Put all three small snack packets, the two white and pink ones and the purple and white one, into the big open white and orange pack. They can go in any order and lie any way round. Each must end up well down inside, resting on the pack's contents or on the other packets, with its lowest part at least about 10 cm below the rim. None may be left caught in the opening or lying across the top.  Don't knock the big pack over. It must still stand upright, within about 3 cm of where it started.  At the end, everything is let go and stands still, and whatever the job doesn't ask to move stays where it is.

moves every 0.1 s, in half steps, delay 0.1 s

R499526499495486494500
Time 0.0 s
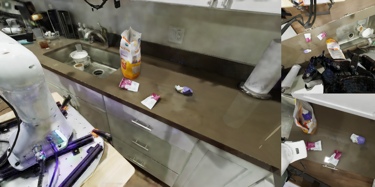C540 R471528422503598522432486572088e395469312

R499552499491472490500
R497578497485458484500
R499590499484452482500
R499594499483450481500
R499592499483448481500
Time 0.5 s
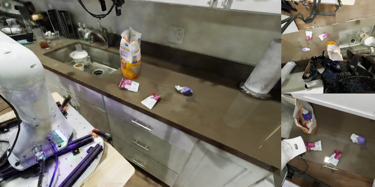C540 R470540422506599515418496557088e397468313

R500588497483448481500
R500588497483448481500
R500586497484448482500
R500586497484446482500
R500584497484446482500
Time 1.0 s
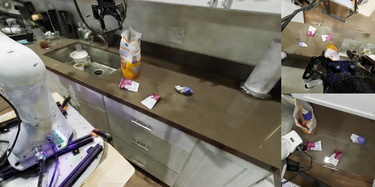C540 R469557421512599506405510528088e400467316

R501584499484446482500
R500582500482446483500
R500582500482448483500
R501582501482448483500
R501582501482446483500
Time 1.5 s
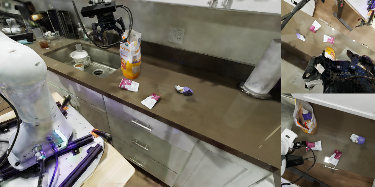C540 R469570421520598500402520499088e403466321

R501580501482446483500
R501580501482446486500
R500578503482448486500
R500576503482448486500
R501576501482448486500
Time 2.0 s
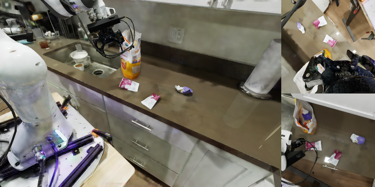C540 R469587420531595496411527463088e408465330

R501576501482448486500
R506574500482448486500
R506574500482448486500
R506572500481448488500
R504570502481450488500
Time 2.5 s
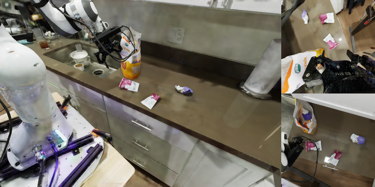C540 R469599420541591495429529436088e413465338

R504568504482452486500
R504566504482456486500
R504548507489468491500
R505542512491472492500
R511534515491474492500
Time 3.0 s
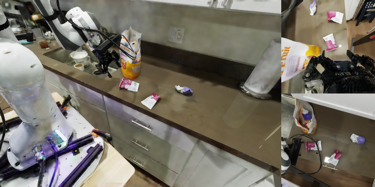C540 R470611419550587497453524415088e419466348

R511530515492474491500
R509524513495482494500
R509520510495484494500
R514516509495486494500
R515514508495486491500
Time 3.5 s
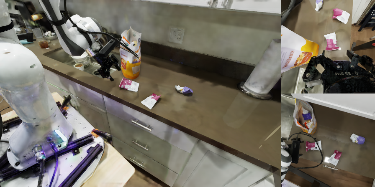C540 R470616419553585499467520408088e424468353

R517514507495486491500
R517516507495486491500
R515514508495488491500
R512508508497492494500
R511502509
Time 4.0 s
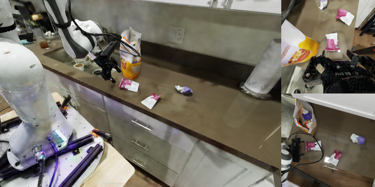C540 R472620419556583501477516404088e426469356

R509498508
R511496506
R510496505
R508496503
R504498502
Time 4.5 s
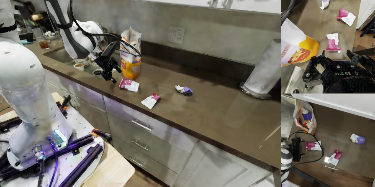C540 R473620420557582501479517404088e427469357

hold
hold
hold
hold
hold
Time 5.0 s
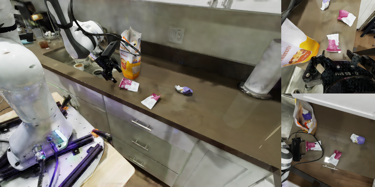C540 R473620420557582502478517404088e427470358

R518524502500504500500
R535548503500506500500
R534550505499506501500
R534562502
R534566502
R530558503
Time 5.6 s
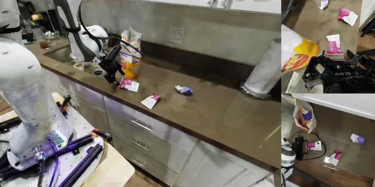C540 R478626421558581500476517404088e433473363

R525552501
R518538502
R513528502
R508518500
R507512499
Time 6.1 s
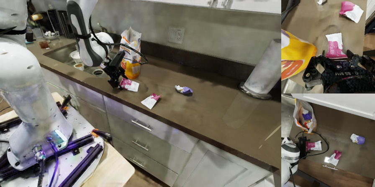C540 R481634421557582500476517404088e439478369

R506506497500500500460
R504502496500500500460
R504500496500500500460
R500500492499500501460
R498498489499500501460e493496495
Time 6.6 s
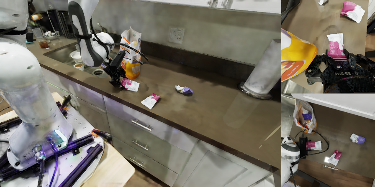C540 R482634422558581500476518404066e440478369

R495494486499502501460
R495494486499502501460
R495494486499502501460
R495494486
R495494486
R494494487
R494494487
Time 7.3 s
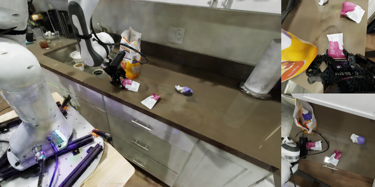C540 R482633422558581500476518405064e439478369

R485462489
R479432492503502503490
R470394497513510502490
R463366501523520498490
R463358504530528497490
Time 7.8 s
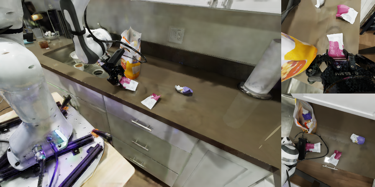C540 R479627420556583498469519407064e434474363

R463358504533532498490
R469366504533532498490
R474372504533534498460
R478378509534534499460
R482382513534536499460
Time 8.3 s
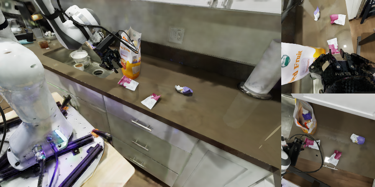C540 R473604422555583502447537424037e417465345

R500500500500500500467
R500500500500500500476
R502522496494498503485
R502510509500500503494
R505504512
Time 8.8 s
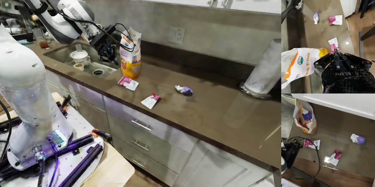C540 R471597421555583504441542431000e410464337

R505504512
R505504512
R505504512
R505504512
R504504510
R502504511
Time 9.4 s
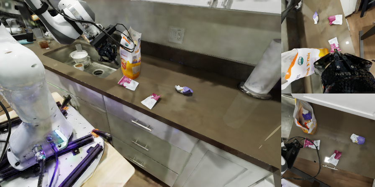C540 R471597422555584504441542432000e411464337

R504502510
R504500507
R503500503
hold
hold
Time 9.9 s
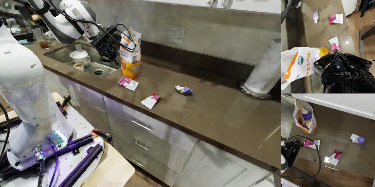C540 R472598423554584504441542431000e411465339

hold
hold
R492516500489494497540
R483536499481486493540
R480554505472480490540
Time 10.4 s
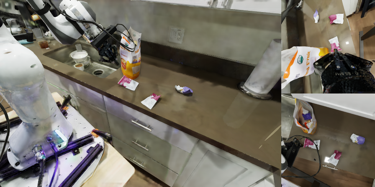C540 R471599423555583504443541429007e412465340

R481566512468476491540
R488552514476484494540
R493550519479488495540
R500542521481490493540
R500540521481488493540
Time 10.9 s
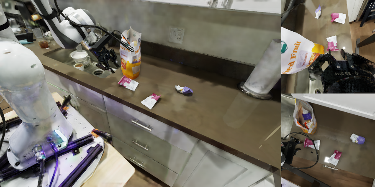C540 R468608424558581499454531417050e418466349

R499530517486492494534
R502526511488494495526
R505522509488494495517
R508518506489494494508
R508518506489494494500
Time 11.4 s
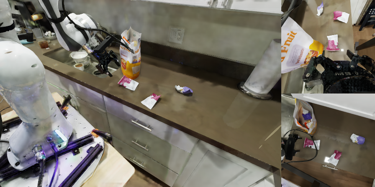C540 R469613426560580496460526412089e423469357

R507518505489494494500
R507518505488494495500
R504514504489494494500
R504508504490496495500
R503504503493496495500
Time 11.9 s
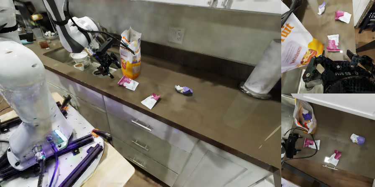C540 R470617427561579494463522410088e426471361

R503500500495498497500
R501496499496498496500
R503496497496498496500
R502496496496498496500
R500496497
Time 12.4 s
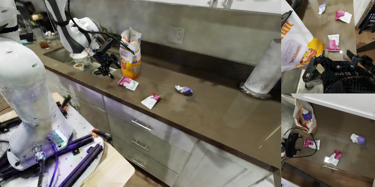C540 R470617428562578494464521409088e427471362

hold
hold
hold
hold
hold
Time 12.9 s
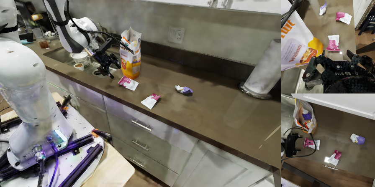C540 R470617428563578493465521409088e427471363

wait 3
R518524500497506503500
R534544499496512504500
R538552501496512504500
R537562499496510504500
R533562500497506503500
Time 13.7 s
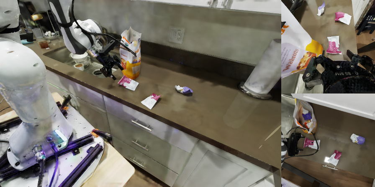C540 R475621427562578489461518410088e430474366

R530556500
R525546501
R518540502
R514532504
R511530503504504499500
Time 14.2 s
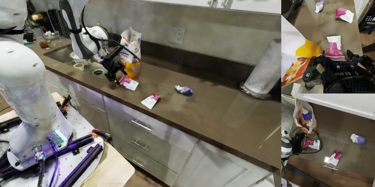C540 R479628426561578487460516410088e435478372

R510526502506504500500
R508524500506504500500
R508524500
R507522502
R504520502
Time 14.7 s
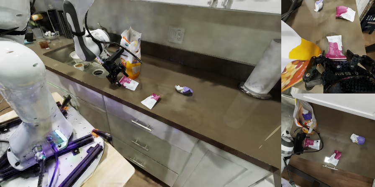C540 R481632426562578487460516410088e437480374

R503516503504502502460
R501512501504502502460
R501510501504502502460
R501508501506502500460
R500508500506502500460
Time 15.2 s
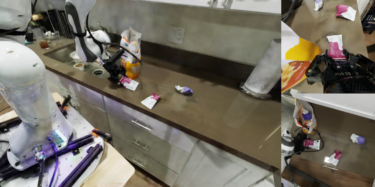C540 R481633426562578487460516410066e438481375

R499508499504502502460
R497510497503502503460
R496510498503502503460
R496510498
R496508498
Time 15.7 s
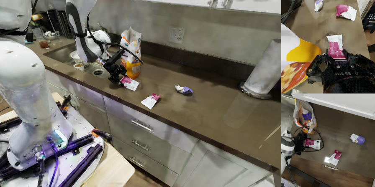C540 R482633427562577488459519411064e438481374

R495508497
R495508497
R495508497
R495508497
R495508497
R495508497
R495508497
R495508497
R495508497
R495508497
R495508497
R495508497
R495508497
R495508497
R495508497
R489476494
R484444488503502503490
R470408476514514504490
R458374465523524501490
R455354462531530499490
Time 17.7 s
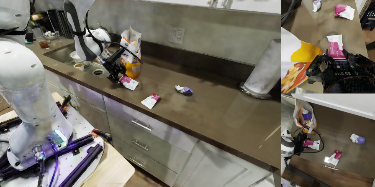C540 R480630426560579488454521414064e436478371

R455348459536534498490
R459352464538538498490
R464360465540540499490
R469366474540540499490
R471370480540542499490
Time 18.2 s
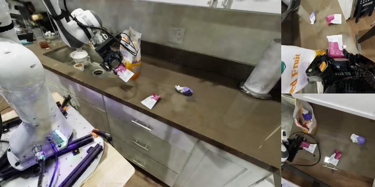C540 R474608424556582492436537433064e421467352

R475372487540542499490
R476374494540542499490
R480374499538542501490
R486376499537542502490
R489378502537542502490
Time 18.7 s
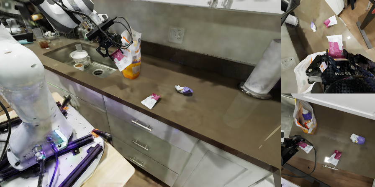C540 R473587426554584498421550464064e408465336

R493378507535542503490
R495382515537544505490
R496384520535544506490
R497390524535544506490
R499394525534542507490
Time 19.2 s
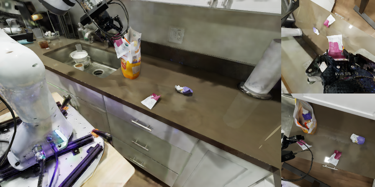C540 R475567430553585503415553500064e401465325

R501400528535542509490
R504404529535542509490
R507412529535544509490
R508416527533544510490
R508424527533544510490
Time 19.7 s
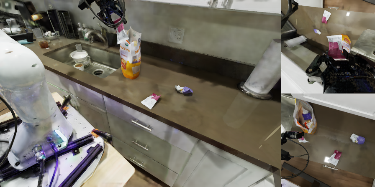C540 R479550437553585509419547535064e400466323

R507432529533542510490
R507442532533542510490
R505450533533542510490
R504460534535542512490
R504468537535540512490
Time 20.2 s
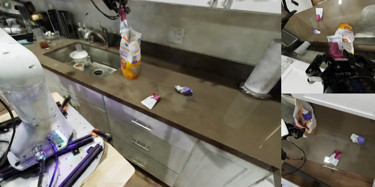C540 R484537443553583515434530568064e400466325

R505478539536540510490
R506484540536540510490
R505492541538540512490
R505498541538538512490
R505506539538536512490
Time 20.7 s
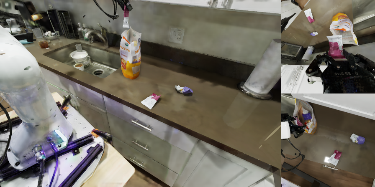C540 R488535447554582519452512587064e400465328

R502510536535534509490
R500510530528526507490
R497510524522520507490
R496508520518516505490
R496508517515514502490
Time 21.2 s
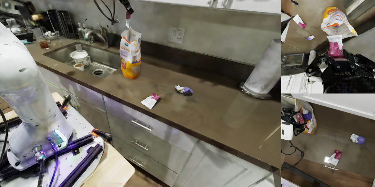C540 R490537452554580524471492595064e402465332

R496510517514514504490
R495512515513512502490
R495508512510510502490
R492504509507504502490
R491500505
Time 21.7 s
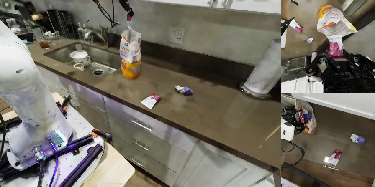C540 R492540455555580525481483597064e403465335

R490496504
R489496502
R487496504
R487496501
R489498499
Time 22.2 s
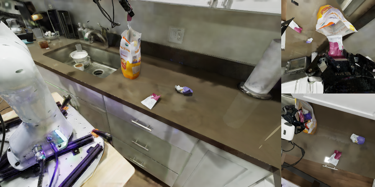C540 R491540455555579526481482596064e403465335

R492498497
R495496497
R496498496
R496498496
R496500496
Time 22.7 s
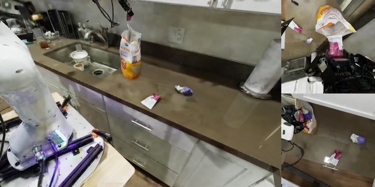C540 R491539456555579526480481596064e403465335

R496500496
hold
hold
hold
hold
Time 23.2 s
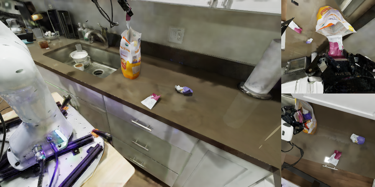C540 R490539455555579526481481596064e402465334

hold
R507528510499500501490
R512556519497502505490
R514568525497502505490
R519584536497502508490
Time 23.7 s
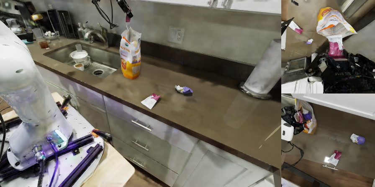C540 R490542455554580525480483597064e404465335

R525592542498504510490
R525582542498504510490
R526582547498504510490
R525582552497506511490
R524572551498506510490
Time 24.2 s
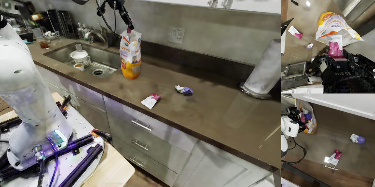C540 R491559458548585521482486597064e413465343

R524580551498506513490
R526586550495506512490
R526578547495506512490
R524578545495508512490
R523574541494508511490
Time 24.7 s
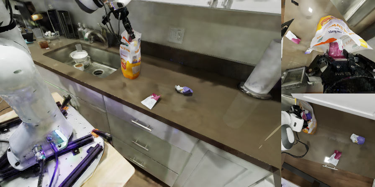C540 R492574463541590518484488598064e424468352

R524568535494508508490
R522552531495508507490
R520544528497508505490
R519536524496508504490
R519532521496508504490
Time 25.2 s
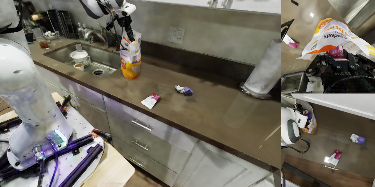C540 R494583466536592515486490598064e432471358

R517530519496506501490
R516526518496506501490
R515524516496506501490
R515524516496506501490
R515524516497506500490
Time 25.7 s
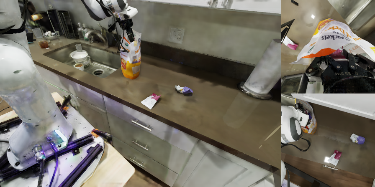C540 R495587467534593513486491599064e436473360

R513522515497506500490
R512518513497506500525
R512512513499506499525
R514508512499506499525
R512506511499506499519
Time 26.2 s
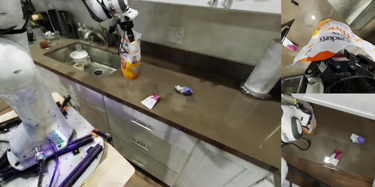C540 R495589468533594512486492599074e437474362

R512506511499506499510
R509508510
R505508509
R503506506
hold
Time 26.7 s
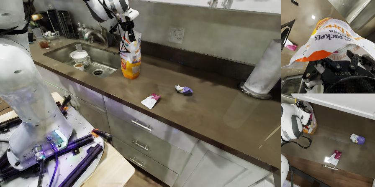C540 R496590469534594511489492599089e439475363

hold
R499496499
R497496497
R499496496
R499498496
R499498496
R499498496
R499498496
R499498496
R499498496
R499498496
R499498496
R499498496
R499498496
R499498496
R499500496
R499500496
hold
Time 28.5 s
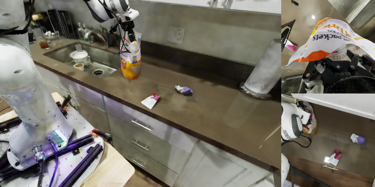C540 R496590469534594511489493599089e439475363

hold
hold
R497464494505498493500
R495426488508498488500
R490382477512496481500
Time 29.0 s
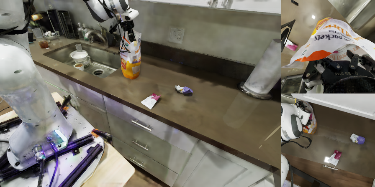C540 R496588469535593511489492599089e437474362

R483354467517494477500
R490346447515494481500
R498352432511494485500
R518390422504492496500
R536428417498492504500
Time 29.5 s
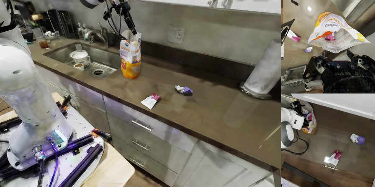C540 R496563463545588518486487598089e422467350

R550458415494492511500
R543480437492492512500
R541494441492492515500
R539502441489490518500
R542506433488490519500
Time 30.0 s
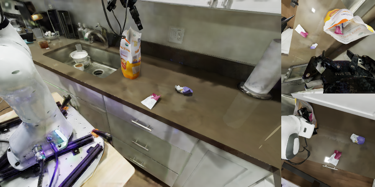C540 R504555448540590516485490598089e414465342

R535504447491490516500
R534510445489490518500
R531520445489488521500
R536526438486486523500
R532522455490488519500
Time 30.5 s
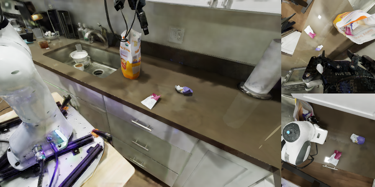C540 R510559434529595509482496598089e416465340

R532532458490488519500
R531544459489486521500
R532558455487486525500
R530550468490488522500
R530556470490488522500
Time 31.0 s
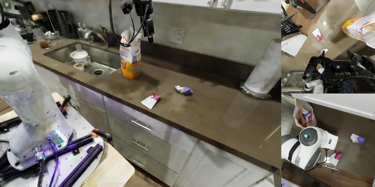C540 R514566419516599501477503597089e419465341

R528562472490486522500
R530570468487486525500
R528560477492488521500
R529566479492486521500
R528572480492486524500
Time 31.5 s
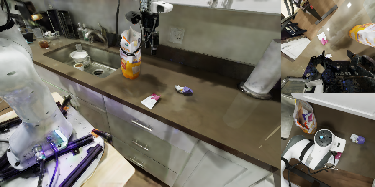C540 R516577410505600493470508595089e426466344

R527580476490484525500
R526568484492488521500
R529574487490488522500
R528578486490486522500
R531586483489484526500
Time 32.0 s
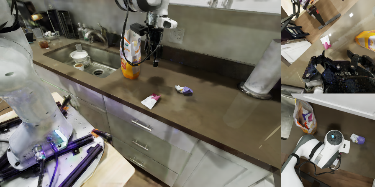C540 R516589403494599487464510593089e435468347

R532576488492486521500
R536580489490484522500
R540586491487482525500
R540588491484482525500
R541576495488484519500
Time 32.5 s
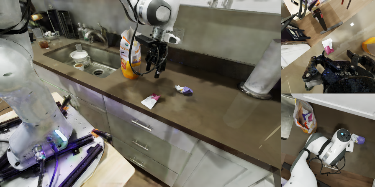C540 R517602398482596479456511589089e446474353

R548570503488484519500
R549558507488484519500
R551548508486484518500
R549544510488484516500
R546542510489486515500
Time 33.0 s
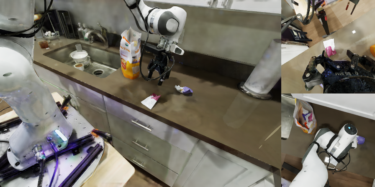C540 R521612396472591469447512584089e458483359

R539536511491488511500
R536530510489488512500
R536528510487486512500
R536526510484484515500
R538528512484484515500
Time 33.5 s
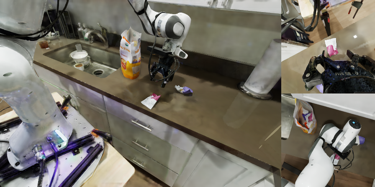C540 R524614396467587462443513581089e464489363

R535530515485486513500
R530528513488488508500
R526526511493492504500
R524520508496494501500
R521516505499494501500
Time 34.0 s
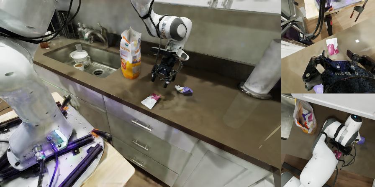C540 R526616397464582455438515577089e468496367

R520514504499494501500
R517514504499494501500
R514516504
R508514503
R505508503
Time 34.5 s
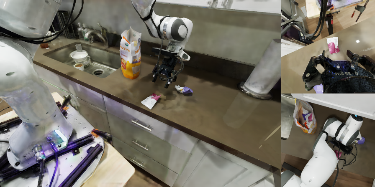C540 R529618397465582454436515576089e470498368

hold
hold
R499494499
R499496499
R497496497
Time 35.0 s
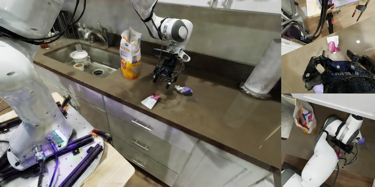C540 R529618398465582454436515575089e470500369

R496498498
R496498498
R496498498
R496498498
R496498498
R485520484
R476542470500498500500
R473548467
R476554468
R482550474
R486544478
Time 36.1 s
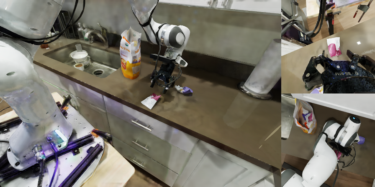C540 R525625393464580452435515574089e470500369

R490538482
R494534487
R495530491
R497528494
R499526496
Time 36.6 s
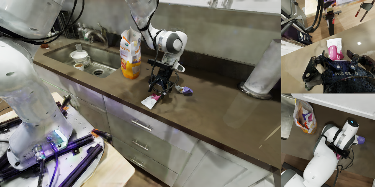C540 R523630390464580452434515574089e471500368

R502526496
R502528496
R503526497
R504526499
R506522500502502496460
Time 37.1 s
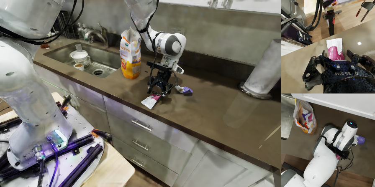C540 R522632389464580452434515574089e471500368

R506520500502502496460
R507518502502502496460
R507518502502502496460
R504516502502502496460
R501512501500502497460
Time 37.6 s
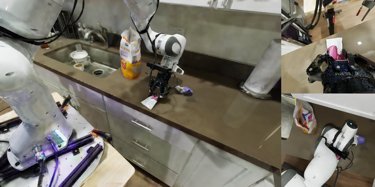C540 R522633389465581453434515574056e471500368

R501512501500502497460
R501512501500502497460
R501512501500502497460
R501512501
R501512501
R501512501
R501512501
R501512501
R501512501
R501512501
R501512501
R501512501
R501512501
R501512501
R501512501
R501512501
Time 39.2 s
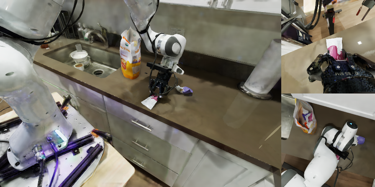C540 R523633389465581453435515574054e471500368

R501512501
R501512501
R501512501
R501512501
R498478504
R494446508
R476404516506502492490
R458364522511504488490
R436336530517508482490
R438366521515508487490
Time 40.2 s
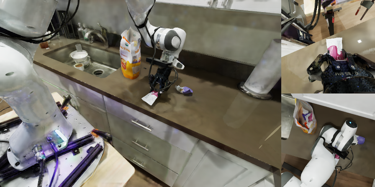C540 R522625392468584455436516575054e467494366

R429366523521512484490
R425372530525516480490
R420364540528518475490
R415352546531520472490
R414344551533522471490
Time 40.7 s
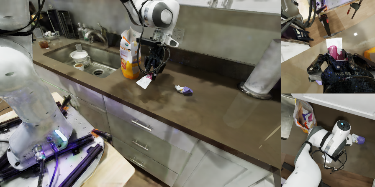C540 R514602400477592468443514581054e449477357

R432382532524516479490
R433386533524516479490
R434386543527518479490
R431376561530522476490
R428362570533522473490
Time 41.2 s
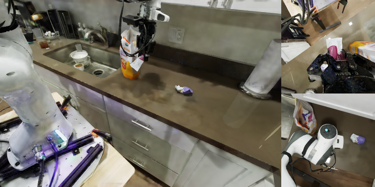C540 R505580409490598485455509589054e428467345

R426356577533524473490
R426358580535524474490
R431368588535524474490
R435376596535524474490
R447404596532520476490
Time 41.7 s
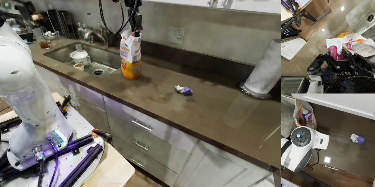C540 R496555425508600505469497595054e410464336

R457428593531518480490
R467448586528514483490
R475466565520510490490
R484480557518508490490
R490488552516508491490
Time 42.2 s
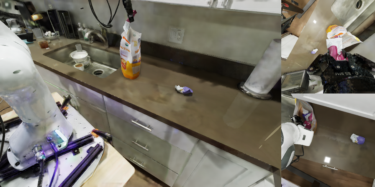C540 R490543442524595521478484596054e403465333

R493494549513506491490
R496498544510506493490
R499500538507504493490
R501498534506504495490
R501498528504504496490
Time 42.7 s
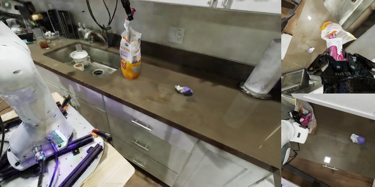C540 R490543449529592527480478596054e403465334

R501498526504502496490
R501496526504502496490
R503496527504502496490
R500496521
R501496516
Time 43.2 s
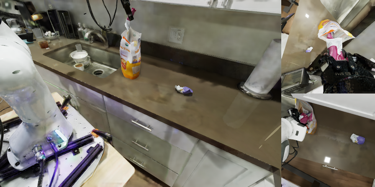C540 R490544453532590529481476595054e404465336

R501494510
R501492507
R501492507
R500492508
R500492508
R501492507
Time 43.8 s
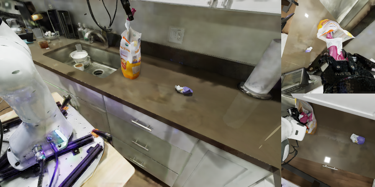C540 R490544454533590529481476595054e405465336

R501494504
R503496503
R501500501
hold
hold
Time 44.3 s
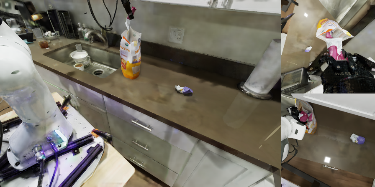C540 R490543455533589530481475595054e405465336

hold
hold
R497500497
hold
hold
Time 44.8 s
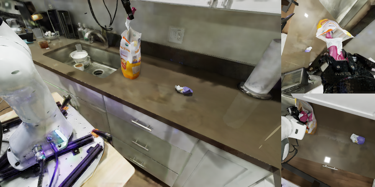C540 R490543455533590530481475595054e405465337

hold
R499526511500500503490
R500554524498500504490
R501564528
R505578539497500505490
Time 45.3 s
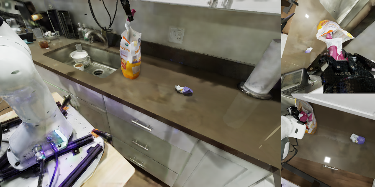C540 R490546455532591528482477596054e407465338

R510584544498500507490
R512572543500500506490
R513576545501500507490
R514580546500500508490
R512572543501500507490
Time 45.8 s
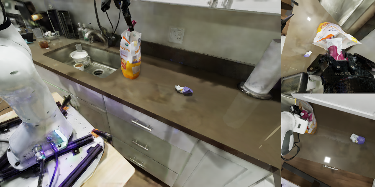C540 R490561460528593524483480597054e416466346

R512578543500500508490
R512584543501500510490
R509574540502500509490
R509576540502500509490
R508570536502500509490
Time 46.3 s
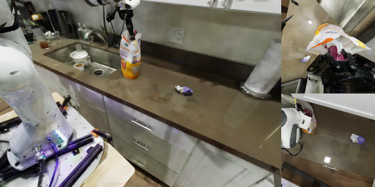C540 R492575465523595521485482597054e428468353

R505564533503500506490
R504548529
R503542524504500504490
R502534523
R502530520
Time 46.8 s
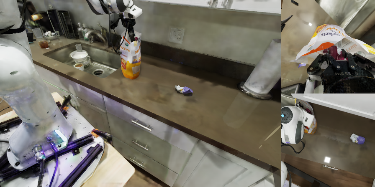C540 R493586469519596520486482597054e436472359

R500528518503500503490
R501522516
R499522514
R501522513
R499522511
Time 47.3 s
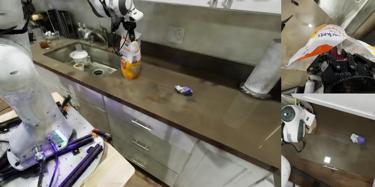C540 R493589470517597520487482598054e439474361

R499520511503500500490
R499516511504500502526
R499510511503500500526
R498506510504500499526
R500504508504500499520
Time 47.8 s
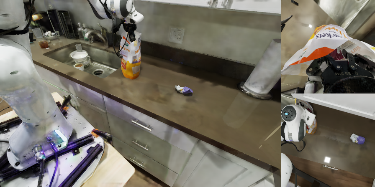C540 R493592471516597519487483598064e440475362

R498504507504500499511
R498506507
R496506504
R496506501
R496504498
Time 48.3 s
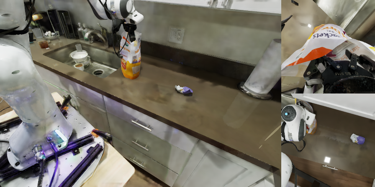C540 R493592472517596521487481597080e440475363

R499502496
R497500494
R497500494
R499500496
R499498496
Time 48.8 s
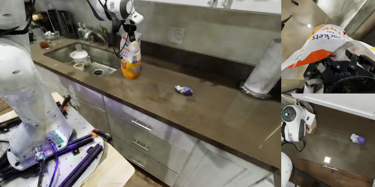C540 R493593472517596521487481597080e440475363

R500496497
R500496497
R500496497
R500496497
R500496497
R500496497
R500496497
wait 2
R498466489500500497500
R497432481500498492500
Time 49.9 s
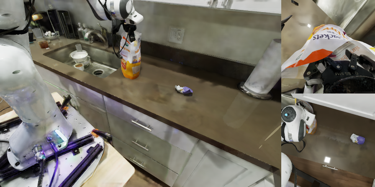C540 R493592472517596522487480597080e438474361

R492390470502498487500
R485362457502496485500
R480348442501494483500
R477346432502494482500
R496382420498496486508
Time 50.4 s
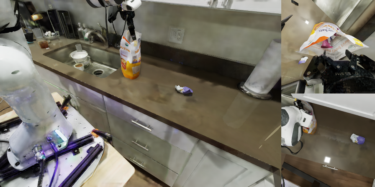C540 R493571469524593526486477596080e428469354

R515418412495500491508
R530450414493502495507
R548480419492504500500
R559500425491506502500
R563510430490508504500
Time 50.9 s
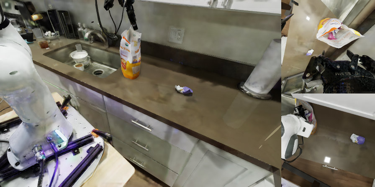C540 R499556452531592524489478597088e414465342

R548512452491504505500
R549518456493506507500
R550524457494506508500
R561532454494510508500
R550530466494506508500
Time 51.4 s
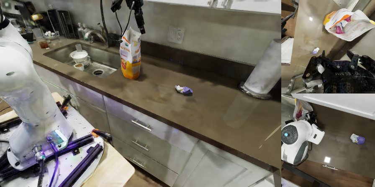C540 R508558442530593520497480598088e415465341

R554538470495506510500
R560546474497508511500
R568552471496510514500
R558544483498506513500
R563548489501508513500
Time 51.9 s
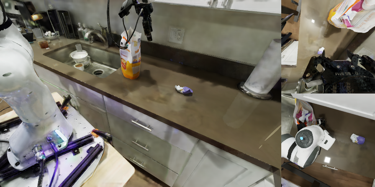C540 R518564432527595516508481598088e420465342

R567550494502508514500
R576558491503510516500
R567548499504506513500
R571554501504506513500
R572560503505508514500
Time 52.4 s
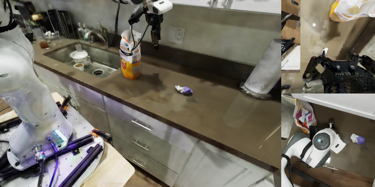C540 R527572426521597515518481596088e428467345

R579566499506510516500
R568556504506506513500
R572560503506506513500
R574564501506508516500
R579570499508510517500
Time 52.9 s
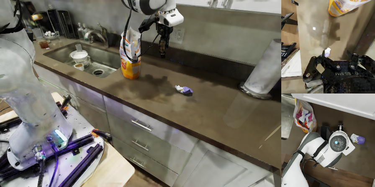C540 R536581422514598517529480594088e438470348

R569560502505506514500
R569564500506506516500
R571566498507506520500
R575570494507508523500
R564560496506504519500
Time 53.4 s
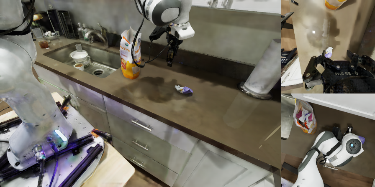C540 R547591418508598520539478589088e450475350

R568562495507504520500
R568566495507504523500
R576570491507506526500
R564560496507504520500
R568564492507504523500
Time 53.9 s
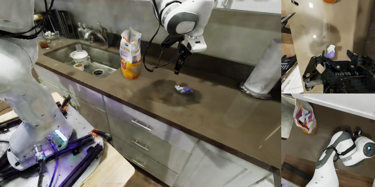C540 R557600413498597524549480585088e462483350

R569566490508506527500
R573568488508506530500
R566560492507504523500
R561558493506504524500
R553554496504502526500
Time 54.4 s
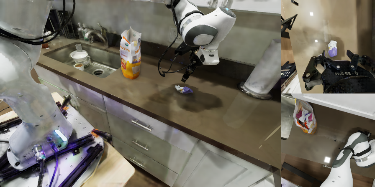C540 R568609407486595528558485580088e475495349

R547548498504502526500
R544544498503504521500
R538542498502506520500
R530536500502504517500
R524534503499504520500
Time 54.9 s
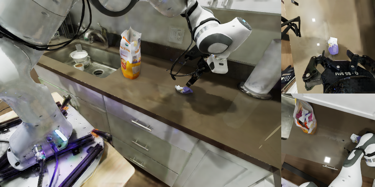C540 R573613405477593530560489579088e483505349

R520534501497506524500
R520536501496506525500
R520540498494506527500
R520540498495506521500
R517538498495504515500
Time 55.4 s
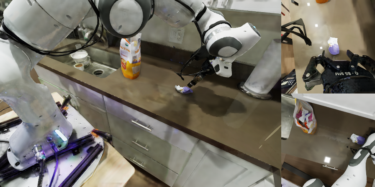C540 R575615405467589530564498577088e488516349

R514534498495502510500
R509528498495500507500
R504522499496500504500
R501520499496498504500
R499520499496498504500
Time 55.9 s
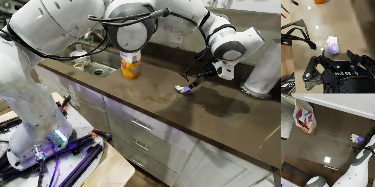C540 R576617405463588531565501576088e491525350

R503520497
R507514496
R507504496
R506496497
R503492497
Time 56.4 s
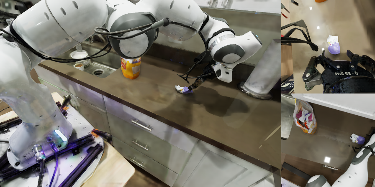C540 R576621405462588529565503576088e492528351

R501492499
R499496499
R496498498
R496500498
R496500498
R496500498
R496500498
R496500498
R496500498
R496500498
hold
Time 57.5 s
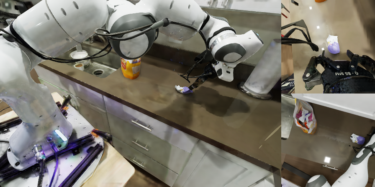C540 R577620405462588529564503576088e492529351

hold
R500496500
R500496500
R500496500
hold
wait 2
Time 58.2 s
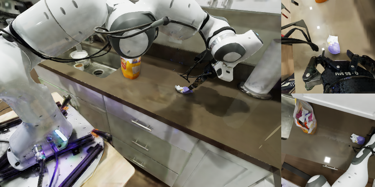C540 R576619405462588529564503577088e492528351

hold
hold
hold
hold
hold
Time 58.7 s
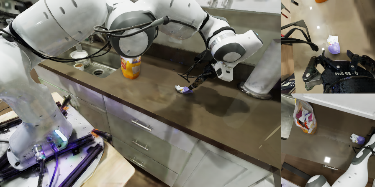C540 R576620405462588529564503576088e492528351

hold
R493526507500496500500
R485546513500492500500
R482554516500490500500
R482560519500490500500
R486556518501492499500
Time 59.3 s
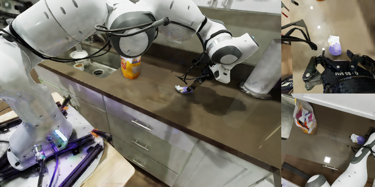C540 R574624405461588527563504578088e491528351

R491552516
R495542512
R497534511
R498530510
R499528511
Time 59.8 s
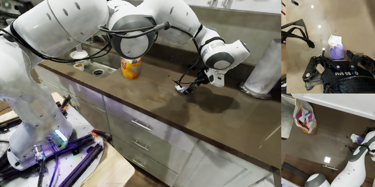C540 R572631407461588526562504578088e492529352

R499526511
R499526511
R501526513
R502524511
R502522511
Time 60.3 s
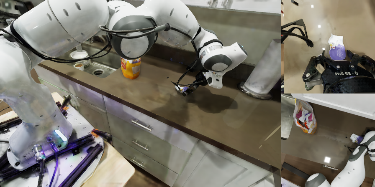C540 R571634407461588526562504579088e492530353

R502518511504498499460
R504514510504498499460
R504512510503498500460
R504510510503498500460
R504510510503498500460
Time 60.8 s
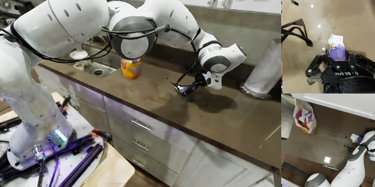C540 R571635407461588526562504578058e492530353

R505510509503498500460
R504512504503498500460
R504512504503498500460
R503512503503498500460
R503512503
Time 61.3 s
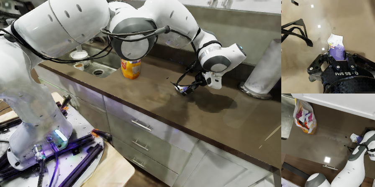C540 R571635408461588527561503579053e492531353

R503512503
R503512503
R503512503
R503512503
R503512503
R503512503
R503512503
R503512503
R503512503
R503512503
R503512503
R503512503
R503512503
R503512503
R503512503
R503512503
R497484500
R493454498502500496490
R472428498504496486490
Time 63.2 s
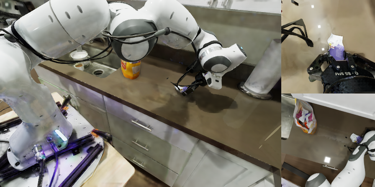C540 R571634408461588527561502580053e491528352

R462424497502494485490
R428396489501490477490
R403372488500488470490
R409394479498490477490
R377390471496488477490
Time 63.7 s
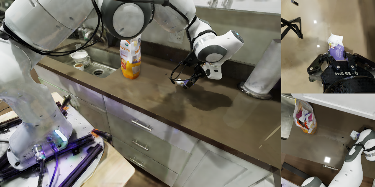C540 R571622413474592530556489582053e486514351

R367396469496486474490
R374380476498486467490
R398396473497490476490
R404384476497490473490
R409378479496490469490
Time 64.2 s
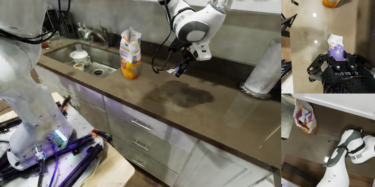C540 R556604415486595527545482587053e469488349

R406366491496488466490
R401354497495488464490
R398350500494486463490
R401350500492486461490
R401356503494486460490
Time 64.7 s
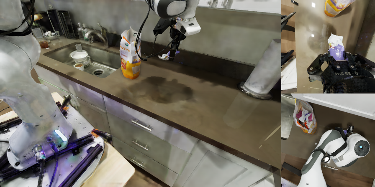C540 R544581421502596526531474591053e447473347

R402362505494488460490
R399370510494488460490
R397376514494490460490
R391388522495490459490
R387396529497488457490
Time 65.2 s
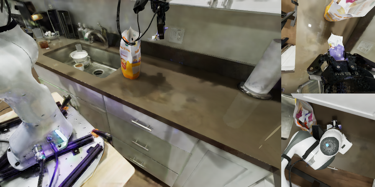C540 R528556430522594525511472595053e422466343

R394422528498490459490
R405442526498492462490
R417458521499494463490
R443474505500498473490
R448484511501498475490e443508478
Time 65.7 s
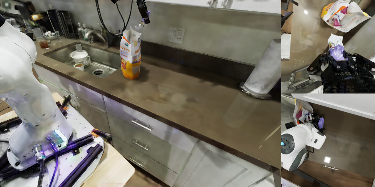C540 R510544441540587527493474596053e404465339

R449490521501498475490e448508487
R444494534503496473490
R452494527504498478490
R464498519503500479490
R481498512502504482490
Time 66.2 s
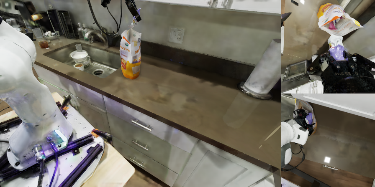C540 R500543451550581530483476595053e399466339

R490498509502504482490
R493498507502504485490
R496498504502504487490
R497498500503506489490
R500496497503506489490
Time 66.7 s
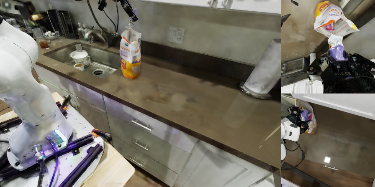C540 R495545456556577531478478595053e397467342

R503496497503506492490
R503494497503506492490
R501494499503506492490
R504492496503506492490
R506490492505506493490
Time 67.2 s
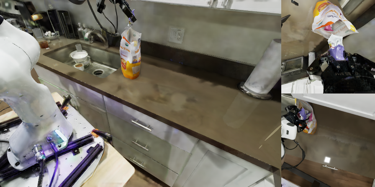C540 R494546459558575531476479595053e396467344

R511486488503508495490
R512486486504508496490
R511486485504508496490
R511486485504508496490
R509488486503506495490
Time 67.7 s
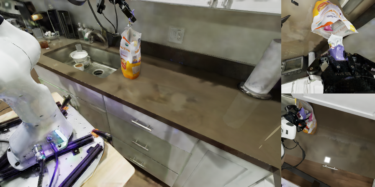C540 R494546459559575531477479595053e395467344

R505490488502504496490
R500496492
R499502493
R499504496
R499504499
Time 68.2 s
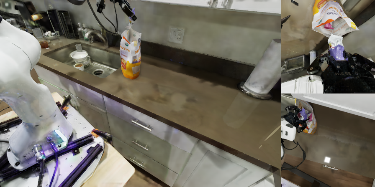C540 R495544458561573531479478595053e393468344

hold
hold
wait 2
R502528514495500510490
R501556526492502518490
R504570531490502522490
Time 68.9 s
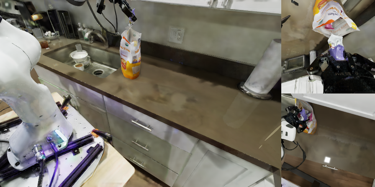C540 R494547458560574530479479596052e396468345

R506582540489504526490
R510586547487504528490
R510576547489504526490
R510580547491504526490
R512582546490506525490
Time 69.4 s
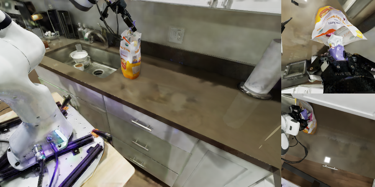C540 R495561461553582522483484597052e409467350

R510578542493506522490
R510580542492506521490
R512578537490508519490
R509576535491508516490
R507562529494506514490
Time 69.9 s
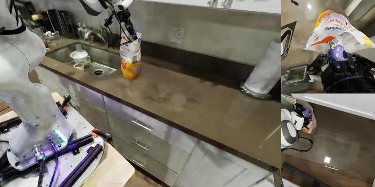C540 R496574465547587516488489599052e432469352

R507554523492506509490
R509546516491504508490
R509540513491504505490
R509536510493504504490
R511530509493504501490
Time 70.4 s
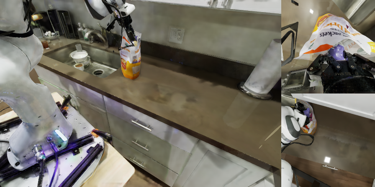C540 R496583467542590512490491599052e444474355

R509528508493504501490
R509528508493504501490
R508530506491504502490
R510528505491504502490
R510524505493504501526
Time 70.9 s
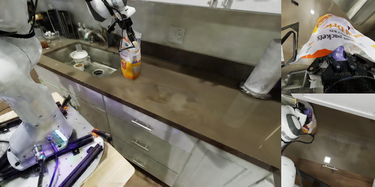C540 R497586468542590510492493599052e447475356

R510518505494504500526
R510514505494502500526
R508512503494502500520
R508512503494502500511
R507512502
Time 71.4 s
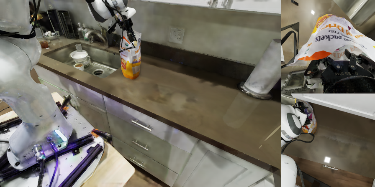C540 R497587468542590509492493599077e449476357

R505512503
R503510503
R503506503
hold
hold
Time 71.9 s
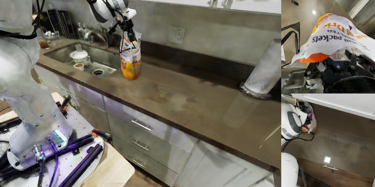C540 R498589469542591507493496600079e450478359

hold
R499496499
R499498496
R499498496
R499498496
R499498496
R499498496
R499498496
R499498496
R499498496
R499498496
R499498496
R499498496
R499498496
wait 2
R496470498506498500500
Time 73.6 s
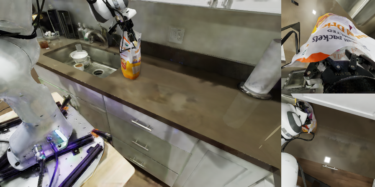C540 R498589468542590507493496600079e449477358

R493438498510496499500
R491400492517492495500
R487374482519488491500
R489362467518486484500
R493358453514486477500
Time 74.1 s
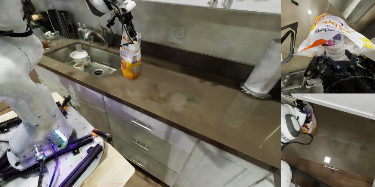C540 R496576469542589517490486599079e439472354

R492360437512490468510
R491358427512492460510
R476366414512494460508
R461374406512494462500
R454410415509494474500
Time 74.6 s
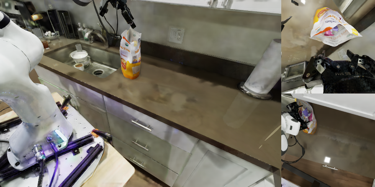C540 R493551458555579527483479596089e399468346

R456444432505494482500
R462472451502494490500
R471490467502492496500
R477496480501492499500
R481498490500492500500
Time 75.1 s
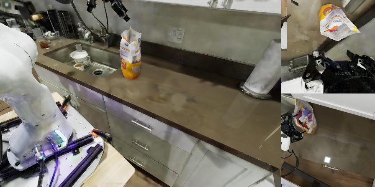C540 R487543447562573528482478596088e381472336

R480500496500492500500
R479500497500490503500
R477498499500490503500
R479498500500490503500
R483500505499490501500
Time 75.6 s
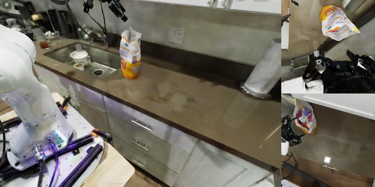C540 R485542444562573529482477596088e377473332

R485502508499492501500
R490504509499492501500
R491504514497492503500
R491504514497492503500
R491504516498492504500
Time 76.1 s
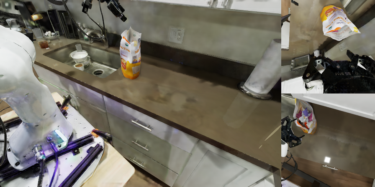C540 R484542443563572529482478596088e376474331

R492504515500492503500
R494502514500494503500
R497502511
R500502508
R502502509
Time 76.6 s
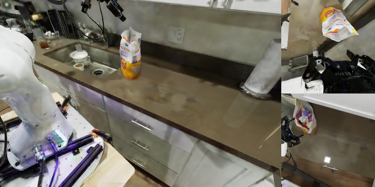C540 R483542444561573530479478595088e376474331

R503500506
R503498506
R501498504
hold
hold
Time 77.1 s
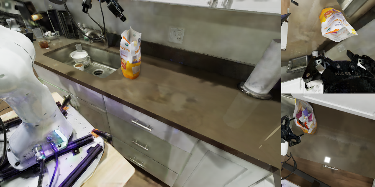C540 R483542445560573531479478595088e378473331

hold
hold
hold
hold
hold
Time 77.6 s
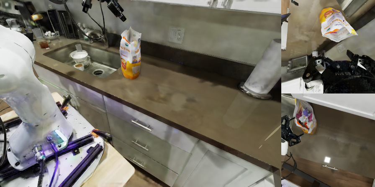C540 R483542445560573531478477595088e378473331

hold
hold
hold
hold
hold
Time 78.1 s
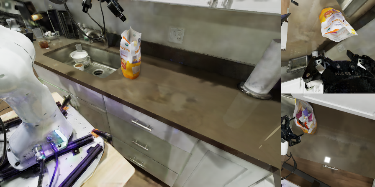C540 R483542445560573531478477595088e378473331

hold
hold
hold
hold
hold
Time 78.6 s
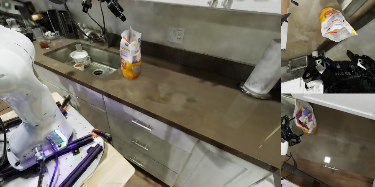C540 R483542445560573531478477595088e378473331

done
